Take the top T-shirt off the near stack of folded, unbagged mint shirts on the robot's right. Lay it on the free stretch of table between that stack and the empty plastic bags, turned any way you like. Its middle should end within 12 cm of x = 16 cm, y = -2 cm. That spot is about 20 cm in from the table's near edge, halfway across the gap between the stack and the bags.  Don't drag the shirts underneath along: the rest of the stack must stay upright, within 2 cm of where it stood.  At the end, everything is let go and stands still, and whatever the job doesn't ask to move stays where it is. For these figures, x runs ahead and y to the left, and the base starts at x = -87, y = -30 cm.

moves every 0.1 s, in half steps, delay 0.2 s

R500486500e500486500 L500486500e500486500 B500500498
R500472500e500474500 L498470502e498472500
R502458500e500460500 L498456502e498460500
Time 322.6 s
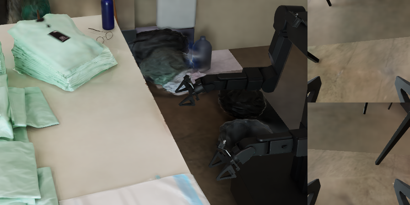C533 R529833778413549495484483597099e645813805 L561840641421556475480515597099e677814658

R502448500e502448500 L498444502e500448500
R500438500e500440500 L498436502e500438500
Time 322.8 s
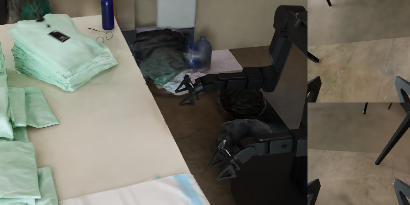C533 R529833778413549495484483597099e645813805 L561840641421556475480515597099e677813658

R500432500e500432500 L498428502e500432498
R500424500e500424500 L500424502e500424500
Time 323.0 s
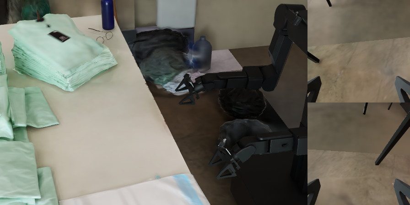C533 R529831778413549495484483597099e645811805 L561838641421556475480515597099e677811658

R498416498e500416500 L498414502e500416500
R498410500e502408498 L496412499e500408500
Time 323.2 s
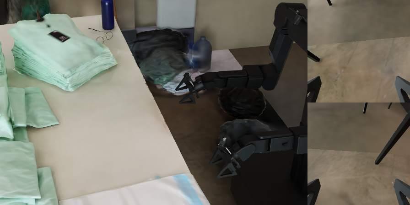C533 R530829778414551495484483597099e645810805 L561836641422557475480515597099e677810658

R498410502e502400498 L496412499e500400502
R496410501e503394496 L496414499e499392504
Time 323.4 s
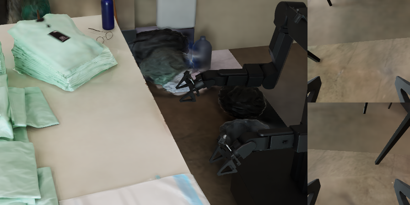C533 R530826778414551495484483597099e644808806 L561832641422557475479515597099e677808658

R496410501e503386495 L496412499e501386506
R494408501e504378491 L496412499e500378508
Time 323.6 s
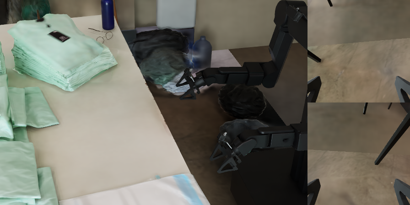C533 R530823778414551495484483597099e644807806 L562830641422557475479515597099e677807657

R494406501e504372489 L494410499e500370510
R494420501e507378487 L494422501e500378512
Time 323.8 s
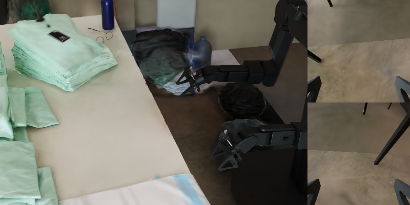C533 R530819778414551495484483597099e644805807 L562826641422558475479515597099e677805657

R496436499e509386486 L494436499e499384514
R496434499e509378486 L494432499e499376516
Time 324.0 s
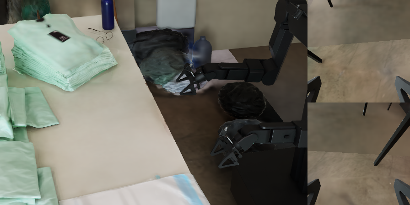C533 R530816778414550495484483597099e644803807 L562823641422557475479515597099e677803656

R498442500e509384486 L496440499e499382516
R498434502e509376486 L496432499e499374516
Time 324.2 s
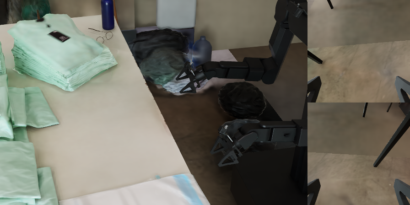C533 R529814778413550495484483597099e644802807 L562822641422557475479515597099e677802656

R498440502e509382486 L496438499e499380516
R498430502e509374486 L496430499e499372516
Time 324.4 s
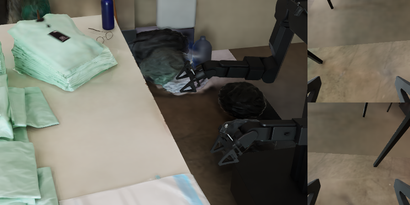C533 R530813778414550495484483597099e644800807 L562820641422557475479515597099e677801656

R498436502e509380486 L496436499e499378516
R496442501e509386486 L494440499e499384516
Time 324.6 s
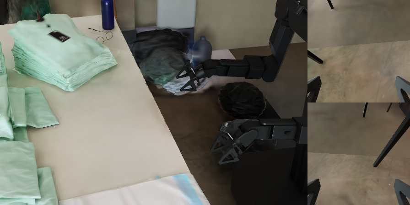C533 R530811778414550495484483597099e644798807 L562818641422557475479515597099e677799656

R498434502e509378484 L496434499e499376516
R498442502e509384484 L496440499e499382516
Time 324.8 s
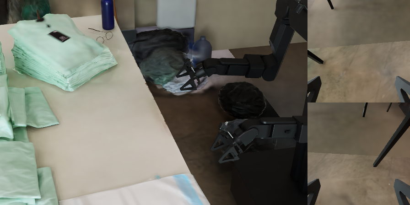C533 R529809778413550494484483597099e644797807 L562817641422557475479515597099e677797656

R498434502e509376484 L496432499e499376516
R497440504e509382484 L496440499e499380516
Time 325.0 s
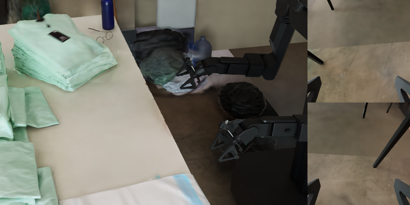C533 R530808778413550495484483597099e644796807 L562815641422557475479515597099e677796656

R498430502e509374484 L494430499e499374516
R498438502e509380484 L496438499e499380516
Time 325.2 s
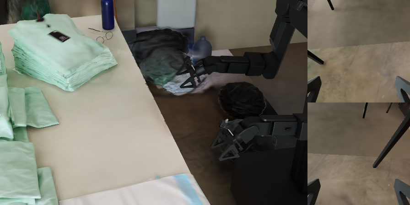C533 R530807778414550495484483597099e644794807 L562814641422557475479515597099e677794656

R496442501e509386484 L494442499e499386516
R498450502e509392484 L496448499e499390516
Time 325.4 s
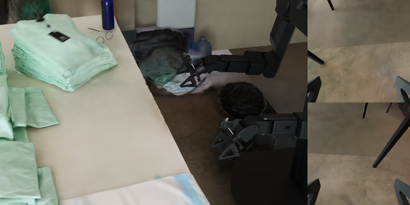C533 R530805778414550495484483597099e644792807 L562812641422557475479515597099e677793656

R497456504e509398486 L496454499e499396516
R500462502e509404486 L498460500e499402516
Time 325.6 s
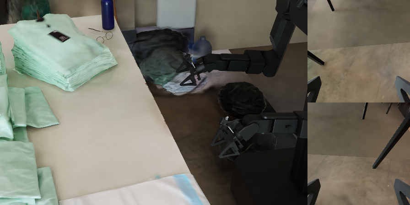C533 R529803778413549494484483597099e644791807 L561810641421556475479515597099e677791656

R502470502e509410486 L500466500e499408516
R502470502e509416486 L498464500e499414514
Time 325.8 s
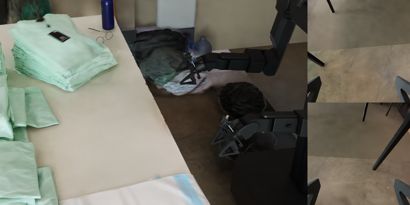C533 R529802778413548494484483597099e644790807 L561810641421556475480515597099e677790656

R502468502e509420487 L500466500e499420514
R500468502e509426487 L500466502e499426514
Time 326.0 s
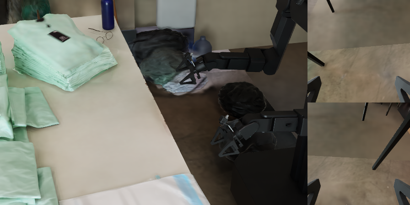C533 R529802778413549494484483597099e644788807 L561810641421556475480515597099e677788656

R502470498e507432487 L499466504e499432514
R503470496e507438487 L499468504e500438512
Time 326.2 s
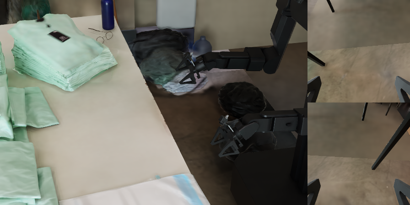C533 R529802779413549495484482597099e644786807 L561809641421556475480516597099e677787656

R503470496e506444491 L502470502e500444510
R502470500e505448495 L502468498e501448506
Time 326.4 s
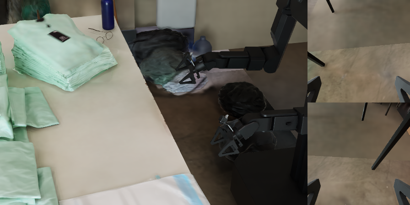C533 R529802778413549495484483597099e644785806 L561809642421556475480515597099e677785657

R502470500e505454497 L500468500e501454506
R502470500e503460496 L500468500e499460504
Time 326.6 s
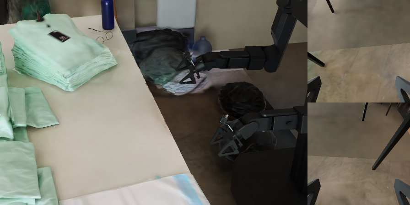C533 R529802778413549495484483597099e644784806 L561809641421556475480515597099e677784657

R500468498e502464498 L500468500e500464502
R500474500e500470498 L500474500e500470502
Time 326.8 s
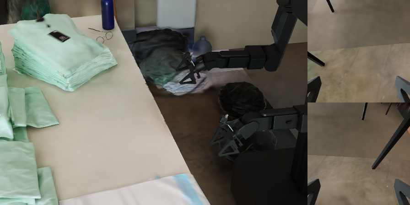C533 R529801778413549495484483597099e644782806 L561808641421557475480515597099e677783658

R500478500e500476500 L500480500e500476500
R500484500e500482500 L500484500e500482500
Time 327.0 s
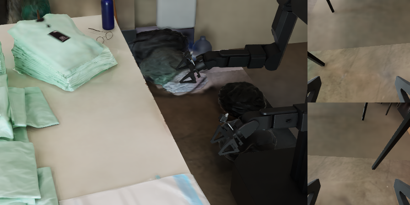C533 R529800778413549495484483597099e644781806 L561807641421556475480515597099e677781658

R500490500 L500492500
R500494500 L498496500
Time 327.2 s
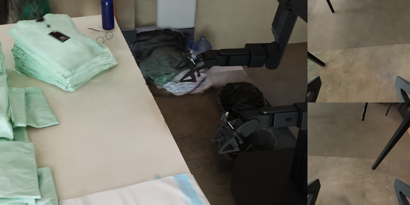C533 R529799778413549495484483597099e644780806 L561806641421556475480515597099e677780658

R500496500
hold
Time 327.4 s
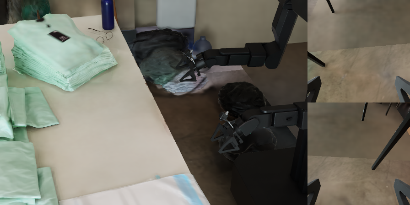C533 R529798778413549495484483597099e644779806 L561805641421556475480515597099e677780658

R500496500
R498496500
R498496500
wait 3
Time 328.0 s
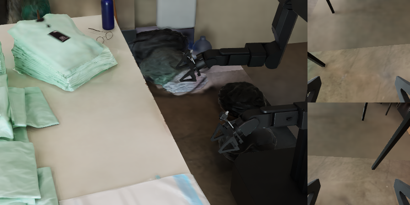C533 R529798778413549495484483597099e644779806 L561805641421556475480515597099e677780658

hold
R508500502 L503480507492510498500
R516502503500500498500 L503460513486518499500
R529510506502500492500 L505418513473532501494
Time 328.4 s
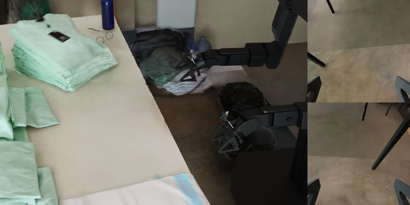C533 R529799778413549495484483597099e645779806 L561806642421557476482516597099e677779657

R535506507501500494500 L506392520465540501494
R537500508501500496500 L506376522462544505492
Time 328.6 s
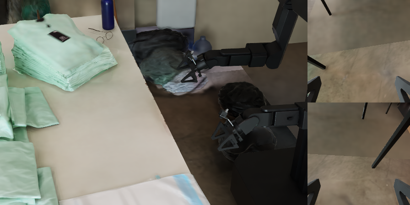C533 R532801779415552495484483597099e647780806 L561801644420557481493523597096e678778652

R541502508501500494500 L504376529464546505500
R539500510501500496500 L502374529464546505494
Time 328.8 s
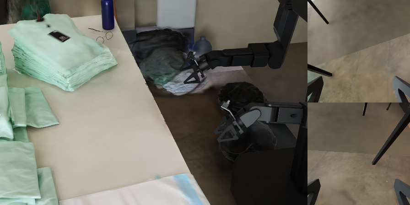C533 R535802779416554495483483597099e649780807 L562794645419556485504532595092e679775646

R536498511501500496500 L501370527464546505500
R536500513501500494500 L503374527464544505493
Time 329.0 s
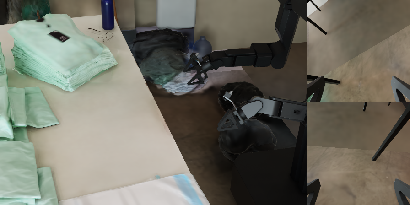C533 R541804780418557495483483597099e654780807 L563781649417556494524546586087e678769636

R536500513501500496500 L504378529464544505495
R536500515503500496500 L506380532464546505494
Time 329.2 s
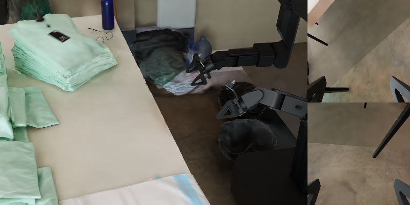C533 R545806780420559495482483597099e657780808 L564771651417556500537555575083e675763628

R538502516503500495500 L506380530464544505500
R535500517503500495500 L507382526462544505493
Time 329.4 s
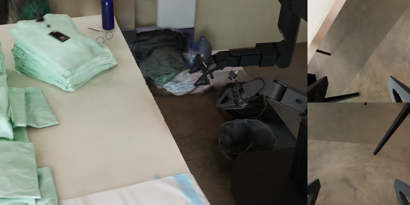C533 R548807781421561496482483597099e659780809 L564763654418556506546561565079e672758622

R535498517503500496500 L507384528462544505495
R536498515501500496500 L507388526463542503493
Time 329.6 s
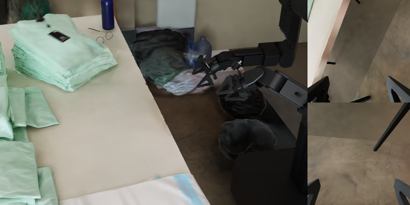C533 R552809781423563496481483597099e662779810 L565752657419558513556567549076e667750615

R536502513501500494500 L507390526465542503500
R536500515503500495500 L505392524465544503494
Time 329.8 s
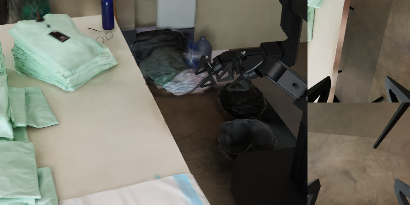C533 R556810782424565496481483597099e666779810 L566742660422560519563572530071e660741610

R536500515503500496500 L505396517463540503500
R530498514503500496500 L498412510469530502495
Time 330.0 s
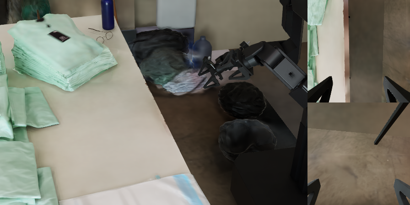C533 R561812783427568497481484597099e670778811 L568728666427563527566575504066e651728606

R524498513 L498428508476526499500
R512492511502500500500 L499452504482518498500
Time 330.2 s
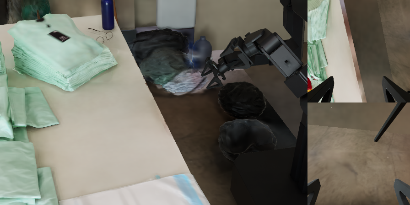C533 R565814784429570497480484597099e672778812 L568718668430565529565575487063e645718604

R510492512 L496464497485510501500
R502488509 L500482498492506498500
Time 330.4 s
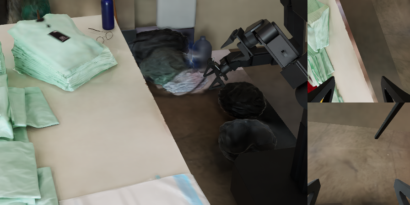C533 R566814784429570497480484597099e674777812 L568714669433568530564573478061e642713604

R500488508 L498494498e501480496
R496488507
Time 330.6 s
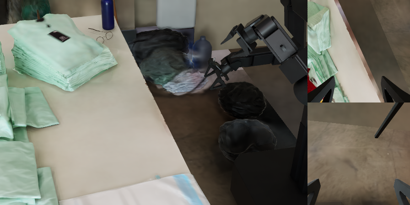C533 R567814785429571497480483597099e675777812 L568711669434569530563573473061e640709603

R496488507 L499500494
R496488507 L499496494
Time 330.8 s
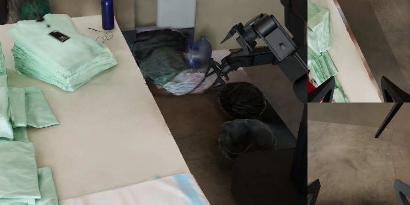C533 R567814785429571497480483597099e675777812 L568711669435570530564572472061e640707603

R496488507 L499496494
R497492505 L501498494
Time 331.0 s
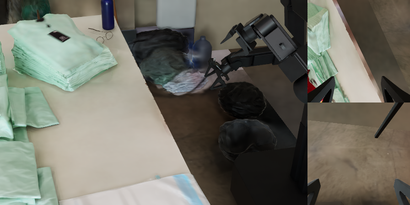C533 R567814785429570497480483597099e675777813 L568711669435570530564572472061e640707603

R499496504 L501500496
hold
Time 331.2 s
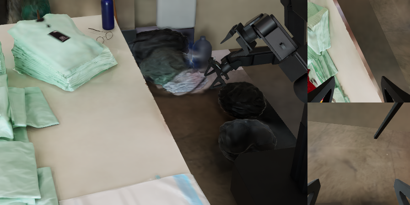C533 R567813785429570498480483596099e675777813 L568711669434570529564572472061e640707603

hold
hold
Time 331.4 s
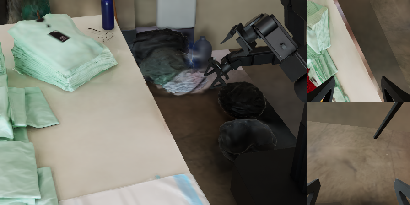C533 R567813786429570498480483596099e675777813 L568711668434570529564572472061e640707603

B505501498
B510503496
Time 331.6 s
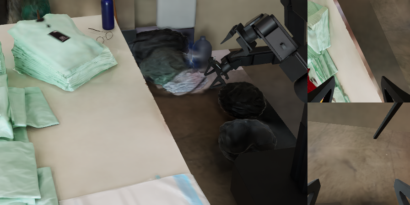C533 R567813786429570498480483596099e675777813 L568711668434570529564572472061e640707603

B514504496
B518505495
B519506495
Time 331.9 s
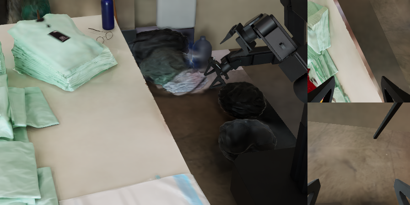C533 R567813786429570498480483597099e674777813 L567711669434570529564572472061e639707603

B519506495
B519507495
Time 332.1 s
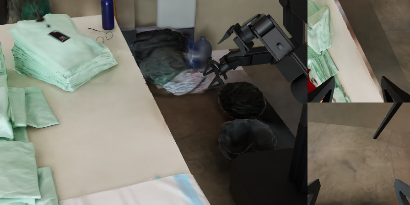C533 R565813786429570499481483597099e673777812 L565711668434570529564572472061e636707602

B519507495
B519507495
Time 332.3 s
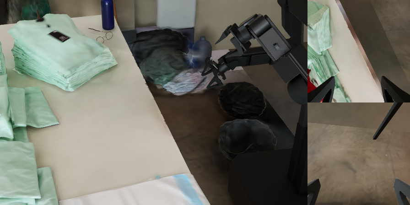C533 R562813785429570499482483597099e671777811 L562711668435570530563572471061e633707601

B520507495
B520506495
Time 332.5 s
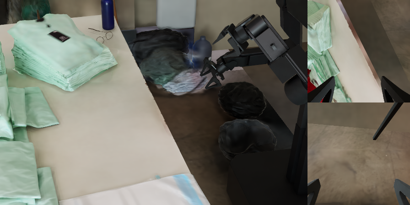C533 R560813784429570499482483597099e669777810 L559711667435570530563572471061e630707600

B520506495
B519506495
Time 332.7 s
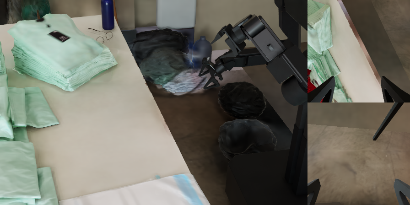C533 R558813784429570500483483597099e667777809 L557711666435570530563572471061e627707599

B519507495
B519507494
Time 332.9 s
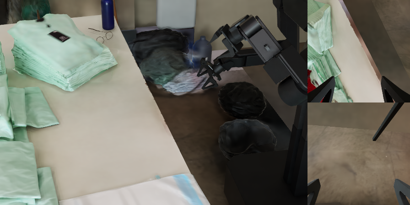C533 R557813784429570500483483597099e665777808 L555711666435570530563572470061e625707599

B519507495
B519507495
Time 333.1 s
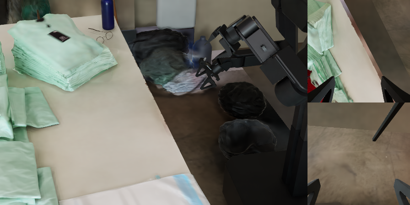C533 R554813783429570500484483597099e663777807 L551711666435570531563572470061e621707598

B519506494
B519506495
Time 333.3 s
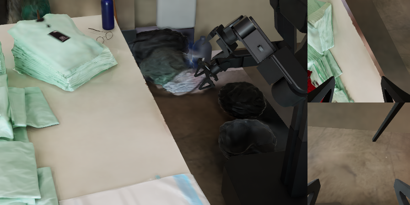C533 R553813783429570501484483597099e662777806 L549711665435570531563572470061e619707597

B519506495
B520506495
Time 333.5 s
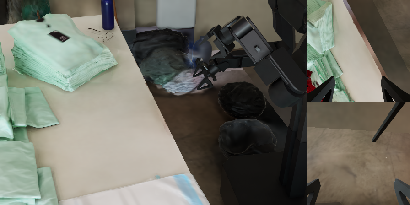C533 R551813782429570501485483597099e660777805 L547711665435570532562572469061e616707596

B520507495
B520507495
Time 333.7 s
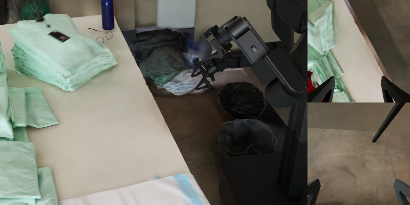C533 R549813782429570502485483597099e658777804 L544711665436570532562572469061e613707596

B519507495
B519507495
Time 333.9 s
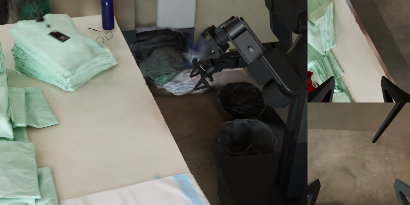C533 R547813781429570502486483597099e656777803 L541711664436570532562572469061e609707595

B519506494
B519506494
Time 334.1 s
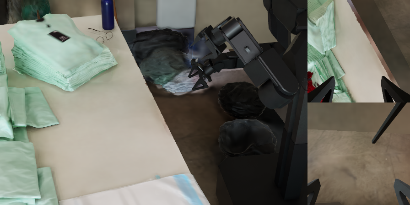C533 R545813781429570502486483597099e654777802 L539711664436570533562572468061e607707594

B519506495
B519507495
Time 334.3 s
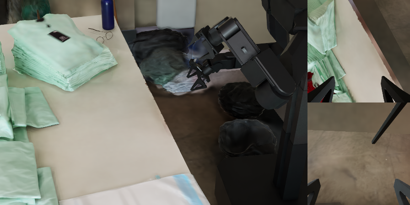C533 R543813780429570503487483598099e652777801 L536711663436570533562572468061e603707593

B519507495
B519507495
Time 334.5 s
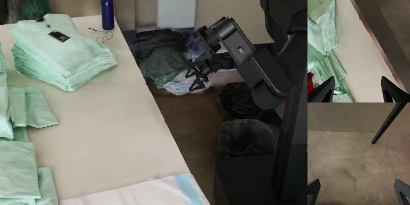C533 R541813780429570503487483598099e650777800 L533711663436570533562572468061e600707592

B520507495
B520506495
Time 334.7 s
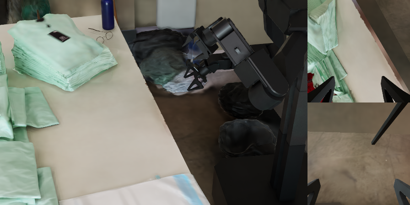C533 R539813780429570504488483598099e648777799 L531711662437570534561572467061e597707592

B520506495
B519506495
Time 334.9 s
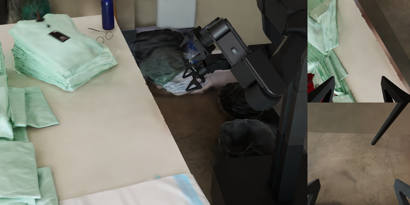C533 R537813779429570504488483598099e646777798 L528711662437570534561572467061e594707591

B519507495
B519507494
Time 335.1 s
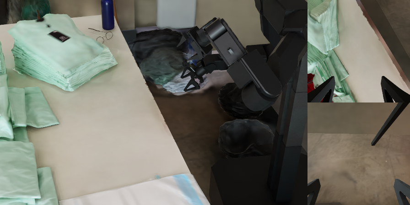C533 R534813779429570504489483598099e644777797 L525711662437570534561572467061e591707590

B519507494
B519507495
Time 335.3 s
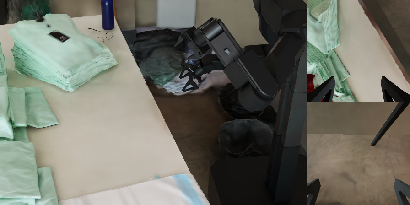C533 R533813778429570505489483598099e642777796 L523711661437570535561572466061e588707590

B519507495
B519506495
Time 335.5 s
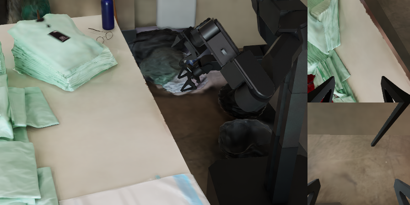C533 R531813778429570505490483598099e641777795 L520711661437570535561572466061e585707589

B519506495
B519506495
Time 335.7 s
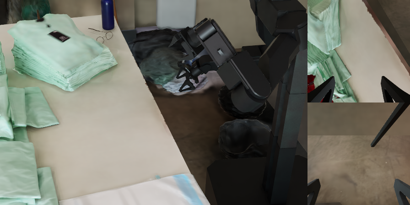C533 R529813778429570505490483598099e639777794 L518711661437570535561572466061e583707589

B519507495
B519507495
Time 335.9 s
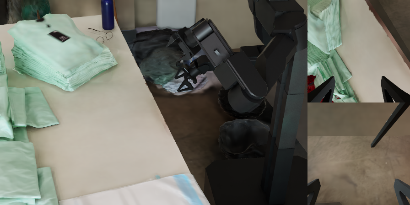C533 R527813778429570506491483598099e637777793 L515711661438570536560572465061e580707588

B519507495
B520507495
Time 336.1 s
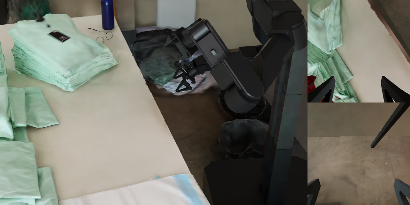C533 R525813777429570506491483598099e635777792 L512711660438570536560572465061e576707587

B520507495
B520506495
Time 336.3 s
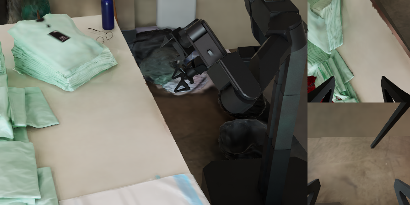C533 R523813777429570506492483598099e633777791 L510711660438570536560572465061e573707587

B519506494
B519506494
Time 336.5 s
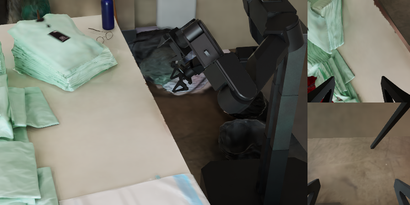C533 R521813776429570507492483598099e631777790 L507711660438570537560572464061e570707586

B519507495
B519507495
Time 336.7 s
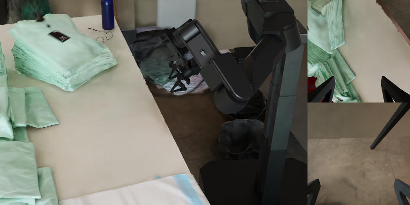C533 R519813776429570507493483598099e629777789 L504711660438570537560572464061e567707586

B519507495
B519507495
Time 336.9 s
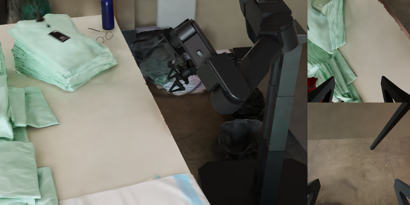C533 R517813776429570508494483598099e627777789 L502711660439570537559572464061e564707585

B519507495
B519506495
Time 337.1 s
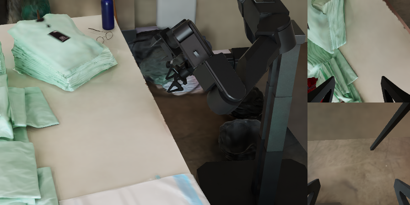C533 R515813776429570508494483598099e625777788 L499711659439570538559572463061e561707584

B519506495
B519506494
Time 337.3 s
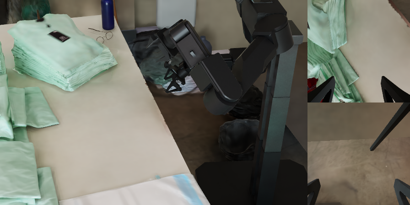C533 R513813775429570508495483598099e623777787 L496711659439570538559572463061e558707584

B519507495
B519507495
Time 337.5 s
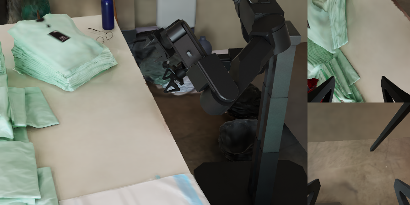C533 R511813775429570509495483598099e621777786 L494711659439570538559572463061e555707584

B519507495
B519507495
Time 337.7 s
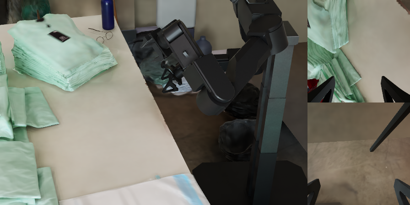C533 R509813775429570509495483598099e620777786 L492711659439570539559572463061e553707583

B520507495
B520507495
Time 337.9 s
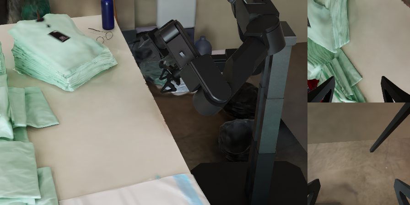C533 R507813775429570509496483598099e617777784 L489711659440570539558572462061e549707583

B515505496
B510503497
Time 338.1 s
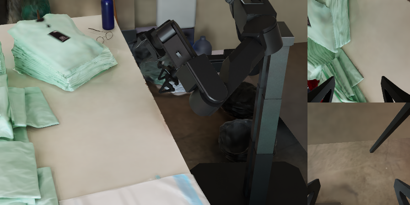C533 R505813775429570510497483598099e615777784 L486711659440570539558572462061e546707582

B505502499
hold
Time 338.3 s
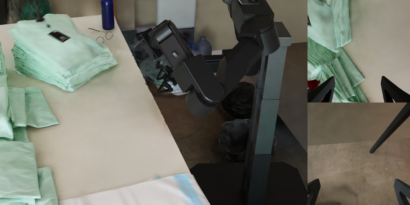C533 R503813774429570510497483598099e614777783 L484711659440570539558572462061e544707582

hold
L478498515502502498500
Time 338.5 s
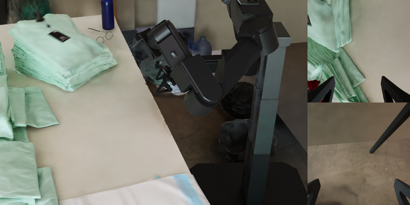C533 R503813774429570510497483598099e613777783 L484711659440570539558572462061e543707582

L455498529502504496500
L416498560506510492500
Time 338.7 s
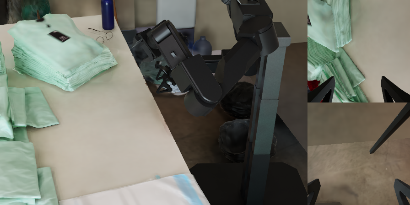C533 R503813774429570510497483598099e613777783 L483711658440570539558572461061e542707583

L394496579506514490500
L384494587510512486500e399506611
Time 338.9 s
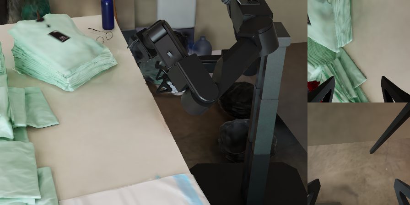C533 R503813774429570510497483598099e613777783 L476712662442571540558570458061e536708589

L382490579510510488500e415476600
L390488575510512486500
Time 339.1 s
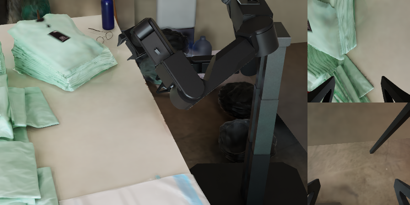C533 R503813774429570510497483598099e613777783 L467713668446572543558569457061e528709596

L396490581508514486500
L416496580506514488500
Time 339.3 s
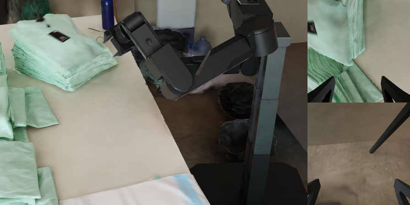C533 R503813774429570510497483598099e614777783 L451712676450572548558569457061e519704607

L419506546494504492500
L441510531498502490500e479420553
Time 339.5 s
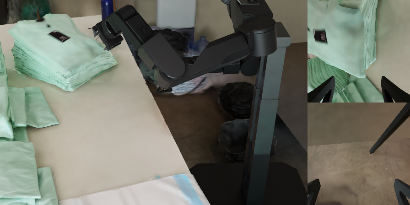C533 R503813774429570510497483598099e614777783 L445710684455571554557569456061e515698612

L457514527496500492500e483438550
L476506511
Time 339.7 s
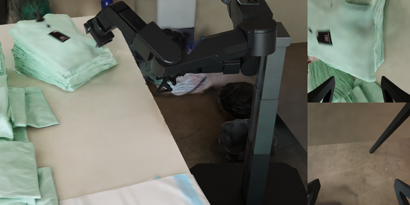C533 R503813775429570510497483598099e614777783 L436711689459572555558568455061e512687618

L490502508
L500500508
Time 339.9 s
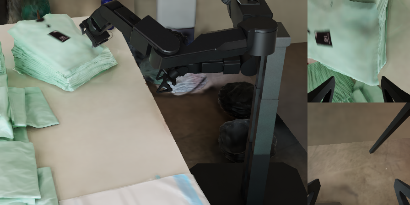C533 R503813775429570510497483598099e614777783 L434711690459574554559566454061e511684621

L500500510
L500500510
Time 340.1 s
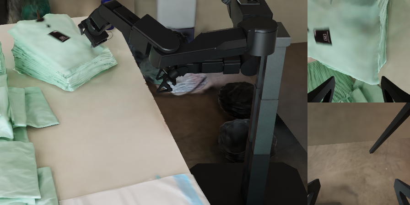C533 R503813775429570510497483598099e614777783 L433712690459574554559566454061e511683622

L500498510
L500498506
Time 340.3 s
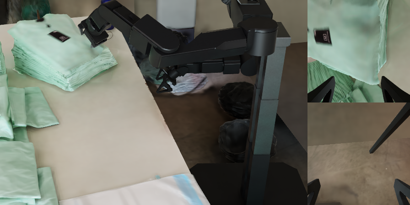C533 R503813775429570510497483598099e614777783 L433712690460574554560566454061e511683622

L500496502
hold
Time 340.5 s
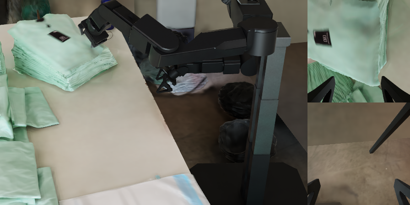C533 R503813775429570510497483598099e614777783 L433712691460574554559566454061e511683622

hold
L494526510490494498500
L490556518480486496500
L495560528484490494500
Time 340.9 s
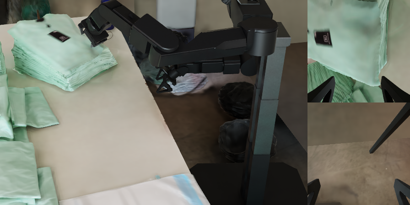C533 R503813775429570510497483598099e614777783 L432713690458575551560565453061e510683624

L497570530488492490500
L490574516484486492500
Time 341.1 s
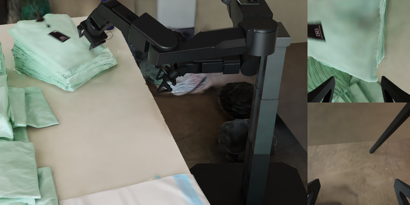C533 R503813774429570510497483598099e614777783 L432718694457579543563560451061e508685628

L492568518486488494500
L497564520496496494500e493514528
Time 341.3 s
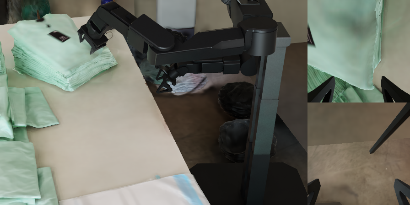C533 R503813774429570510497483598099e614777783 L430724694456583535566556451061e507687633

L494558510e496510514
L494542488494496498500
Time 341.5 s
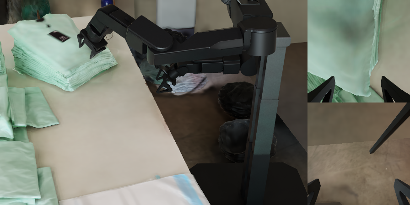C533 R503813774429570510497483598099e614777783 L430730699457583535568555451061e506689636

L498528492
L500524504
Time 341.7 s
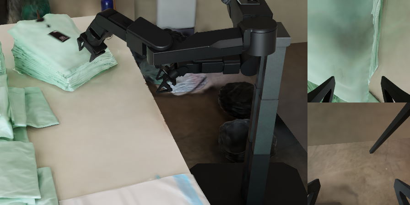C533 R503813775429570510497483598099e614777783 L428734697456584532568554451061e506689637

L502522504500500496460
L504518502500500496460
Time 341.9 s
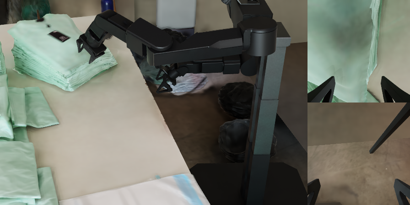C533 R503813775429570510497483598099e614777783 L428734697456584531568554451061e506689637

L504512502500500498460
L504510500500500498474
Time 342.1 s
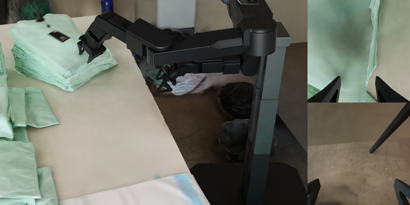C533 R503813775429570510497483598099e614777783 L428735697456584531569554451025e506690638

L504510500502500498491
L504510500502500498492
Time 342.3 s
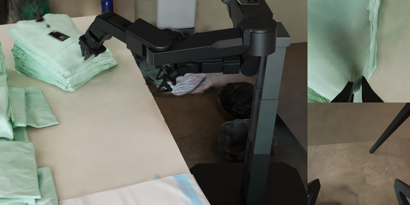C533 R503813775429570510497483598099e614777783 L428735697456584531569554451008e506690638

L504510500500502498492
L504508500500502498492
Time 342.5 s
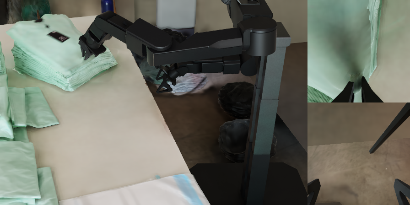C533 R503813775429570510497483598099e614777783 L428736698456584531569554451008e506690638

L508496496
L512486490
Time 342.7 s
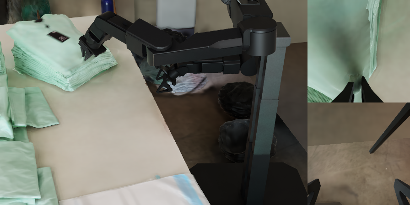C533 R503813775429570510497483598099e614777783 L428736698457584532568554451008e506690638

L520472480
L523460469
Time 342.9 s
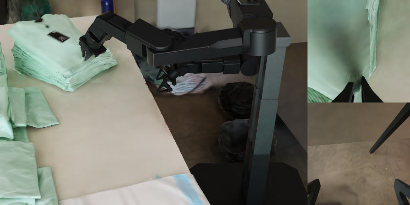C533 R503813775429570510497483598099e614777783 L429736697457585531569553450008e506690637

L513464476
L502476490e504484482
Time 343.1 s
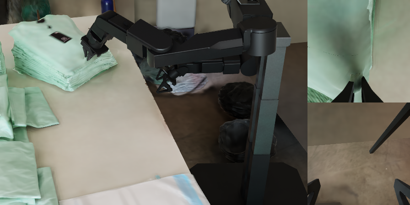C533 R503813775429570510497483598099e614777783 L432734695459586531570551450008e506690634

L500486500e502482494
L496486494
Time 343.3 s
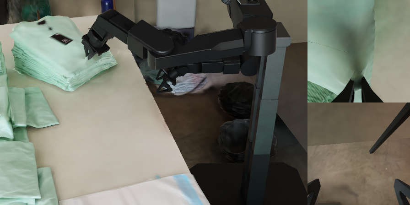C533 R503813774429570510497483598099e614777783 L433733694459585532570552451008e507690632

L494476494
L494476494
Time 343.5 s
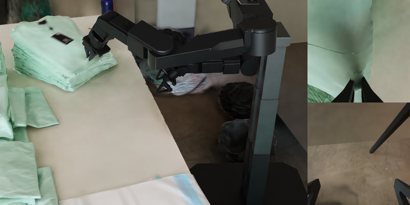C533 R503813774429570510497483598099e614777783 L433734694459586532570552451008e507690632

L496482496
L498492496
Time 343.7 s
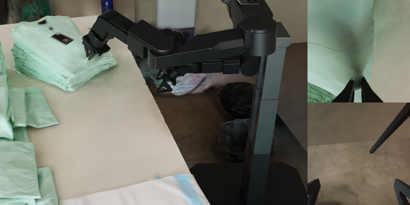C533 R503813774429570510497483598099e614777783 L433733694458585532569552451008e507690632

L500496498
L500496498
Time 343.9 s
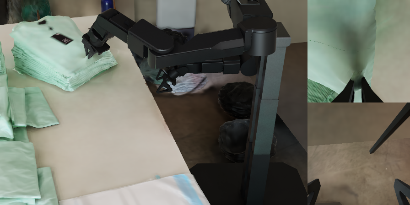C533 R503813774429570510497483598099e614777783 L432732693458585532569553451008e507689632

hold
hold
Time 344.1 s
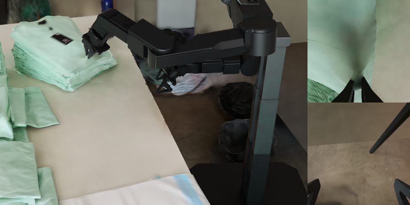C533 R503813774429570510497483598099e614777783 L432731693458585532569553451008e507689631

L511500480500502500492
L521500461498506498492
L536506429498510498492
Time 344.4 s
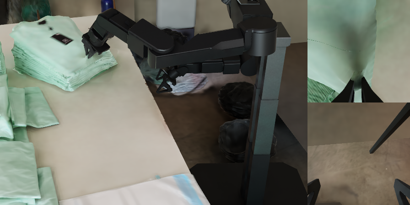C533 R503813775429570510497483598099e614777783 L433731693457584532568553450008e508689629

L544510413496512500492
L548514395494516500492
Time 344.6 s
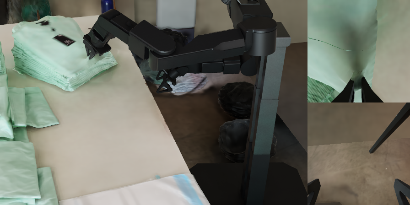C533 R503813775429570510497483598099e614777783 L435731689459585534568553449008e509689625

L550520391494518498492e554468403
L550520389494518498492e558464409
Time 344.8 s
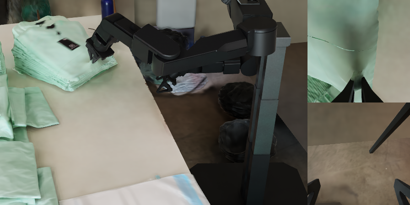C533 R503813775429570511498483598099e614777783 L441732676462585536565552444008e514687614

L547520385492518500492
L545534385494518500492
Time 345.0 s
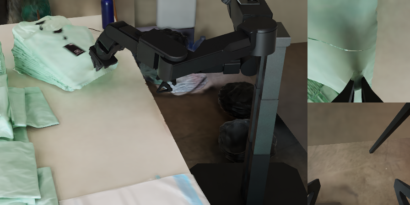C533 R503813775429570511498483598099e614777783 L445734665465586537561551439008e520684604

L547544385494518498492
L543544383494518496492
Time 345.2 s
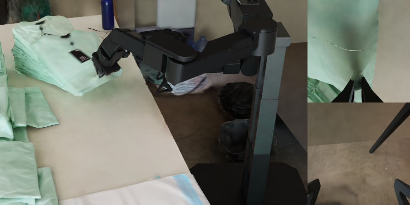C533 R503813775429570511498483598099e614777783 L448735656467586538557551436008e525682598

L535540385496516496492
L527540387496512496492
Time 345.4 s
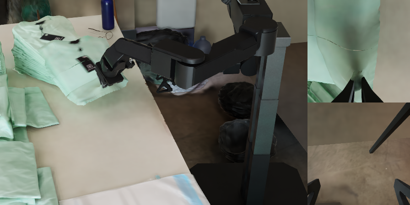C533 R503813775429570511497483598099e614777783 L453740644470587540552550431008e531682591

L521542380494510498492
L519544376496508498492
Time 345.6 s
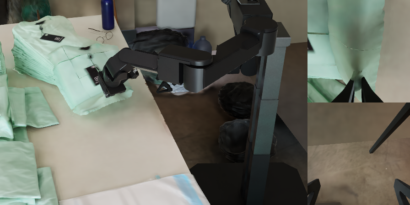C533 R503813775429570510497483598099e614777783 L457744632475588541545548425008e537681586

L519548374496506496492
L519554376494502494492
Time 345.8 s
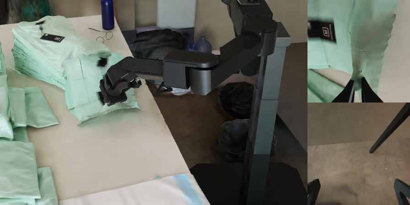C533 R503813775429570510497483598099e614777783 L459746624477588542541548423008e540682583

L519552380494502496492
L515546386494502498492
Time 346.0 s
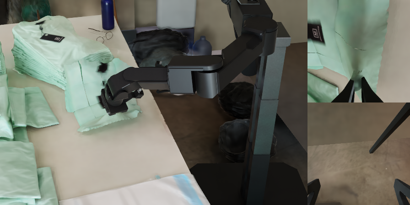C533 R503813775429570510497483598099e614777783 L461751610480588542537547420008e544683580

L515544388496498496492
L512542392494498496492
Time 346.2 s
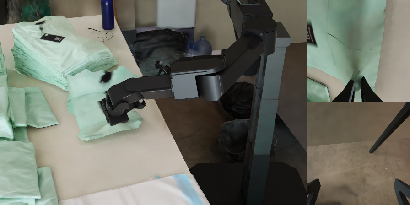C533 R503813775429570510497483598099e614777783 L463755601481589542534546418008e545685579

L512540392494496496492
L510532410496494496492
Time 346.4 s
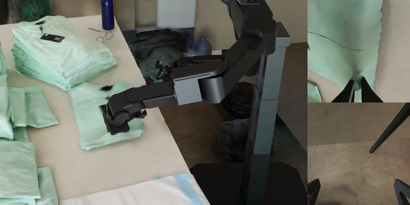C533 R503813775429570510497483598099e614777783 L464758592483589542532545417008e545686579

L508528426494494496492
L503520454496496498492
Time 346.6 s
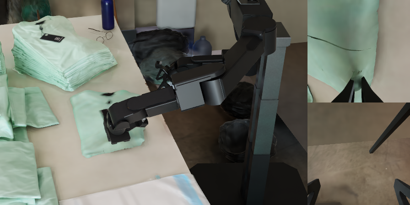C533 R503813775429570510497483598099e614777783 L465760585483589542532545417008e545688579

L501518472
L498514492
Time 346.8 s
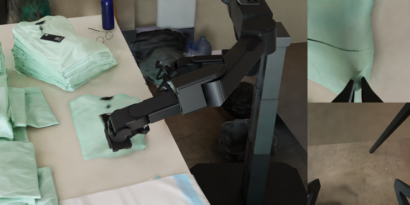C533 R503813775429570510497483598099e614777783 L467762577483590540534544417008e545689579

L496510500
L494508504
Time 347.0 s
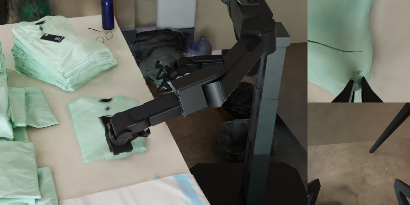C533 R503813775429570510497483598099e614777783 L467763576483590540534543417008e545690579

L494508504
L496506504
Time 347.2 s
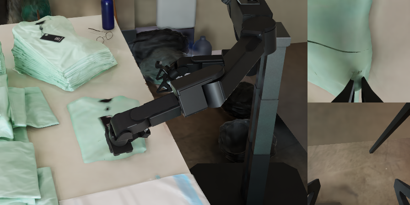C533 R503813775429570510497483598099e614777783 L467763576483590540535543417008e545690579

hold
hold
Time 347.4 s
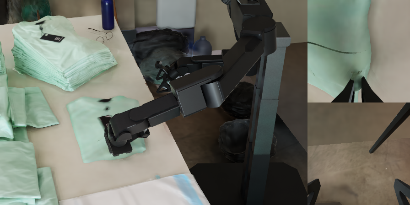C533 R503813775429570510497483598099e614777783 L467764576483590540535543417008e544690580

L500500502498500500522
L500500502498500500522
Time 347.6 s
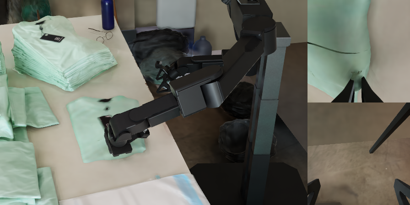C533 R503813775429570510497483598099e614777783 L467764576483590540535543417008e544690580

L500498502500502500517
hold
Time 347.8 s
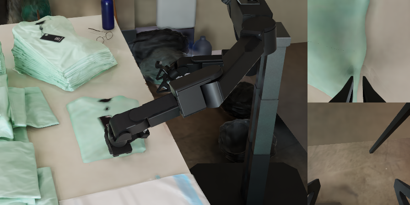C533 R503813775429570510497483598099e614777783 L467764576484591539535542416027e544690580

hold
hold
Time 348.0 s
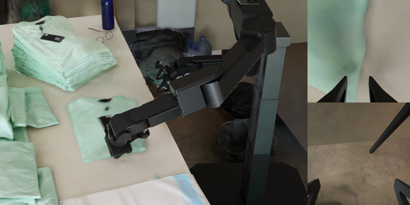C533 R503813775429570510497483598099e614777783 L467764576484591539535542416028e544690580

hold
L500496502500500500506
L500494502500500500506
L502476492
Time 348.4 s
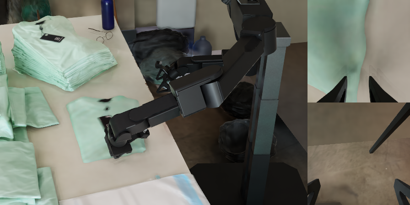C533 R503813775429570510497483598099e614777783 L467764576484591539535542416029e544690580

L506460482
L519422470
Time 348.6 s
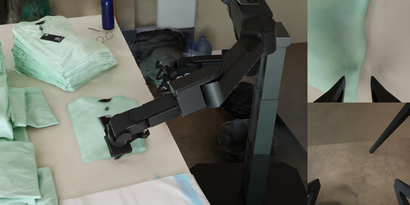C533 R503813775429570510497483598099e614777783 L467764576485591539535542416033e544690580

L535398461
L547404463
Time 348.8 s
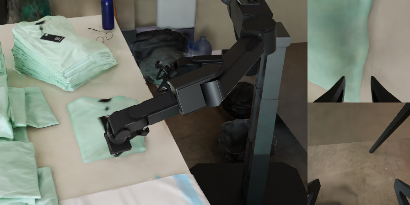C533 R503813775429570511498483598099e614777783 L467758575486591539534542416033e546687579

L546430479
L530466497
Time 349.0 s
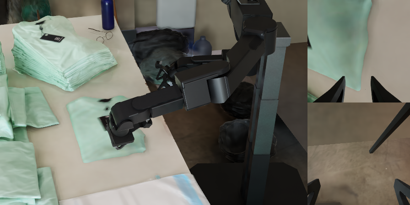C533 R503813775429570511498483598099e614777783 L471747571483591539535542417033e552683576

L512488502
L508498498
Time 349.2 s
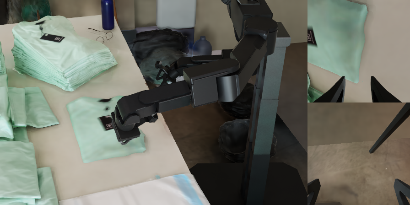C533 R503813775429570510497483598099e614777783 L474743570483590539535543416033e556681574

L508498496
L506498496
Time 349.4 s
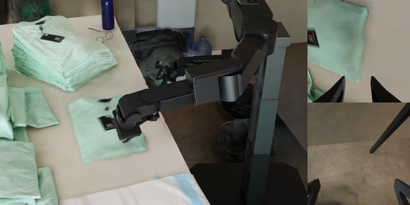C533 R503813774429570510497483598099e614777783 L475743570483590539534543416033e556681574

L506498494
L506498494
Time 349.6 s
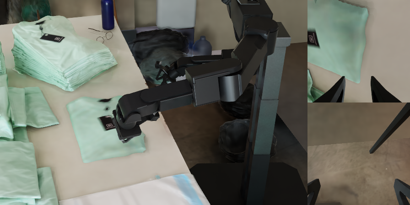C533 R503813774429570510497483598099e614777783 L475743571484591539534543416033e557681573

L506498494
L502498496
hold
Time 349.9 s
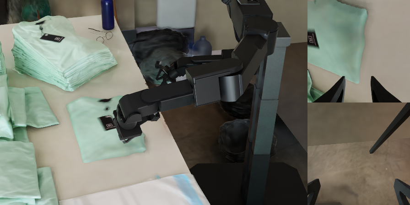C533 R503813774429570510497483598099e614777783 L475743570484591539535542416033e557680573

hold
hold
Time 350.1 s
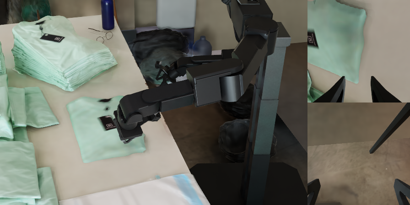C533 R503813774429570510497483598099e614777783 L475743570484591539535542416033e557680573

hold
hold
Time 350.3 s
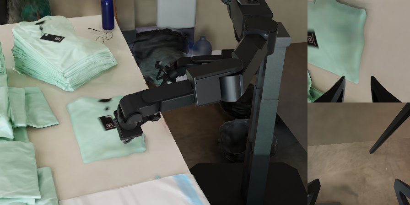C533 R503813775429570510497483598099e614777783 L475743570483591539535542416033e557680573

hold
hold
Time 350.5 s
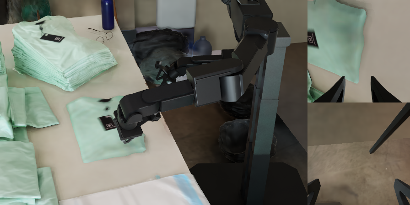C533 R503813774429570510497483598099e614777783 L475743570484591539535542416033e557680573

hold
hold
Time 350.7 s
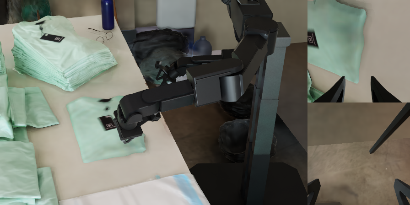C533 R503813775429570510497483598099e614777783 L475743570484591539535542416033e557680573

hold
hold
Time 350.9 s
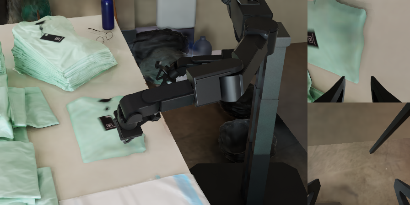C533 R503813775429570510497483598099e614777783 L475743570484591539535542416033e557680573

hold
hold
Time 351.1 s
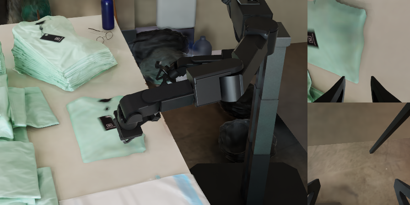C533 R503813775429570510497483598099e614777783 L475743570484591539535542416033e557680573

done
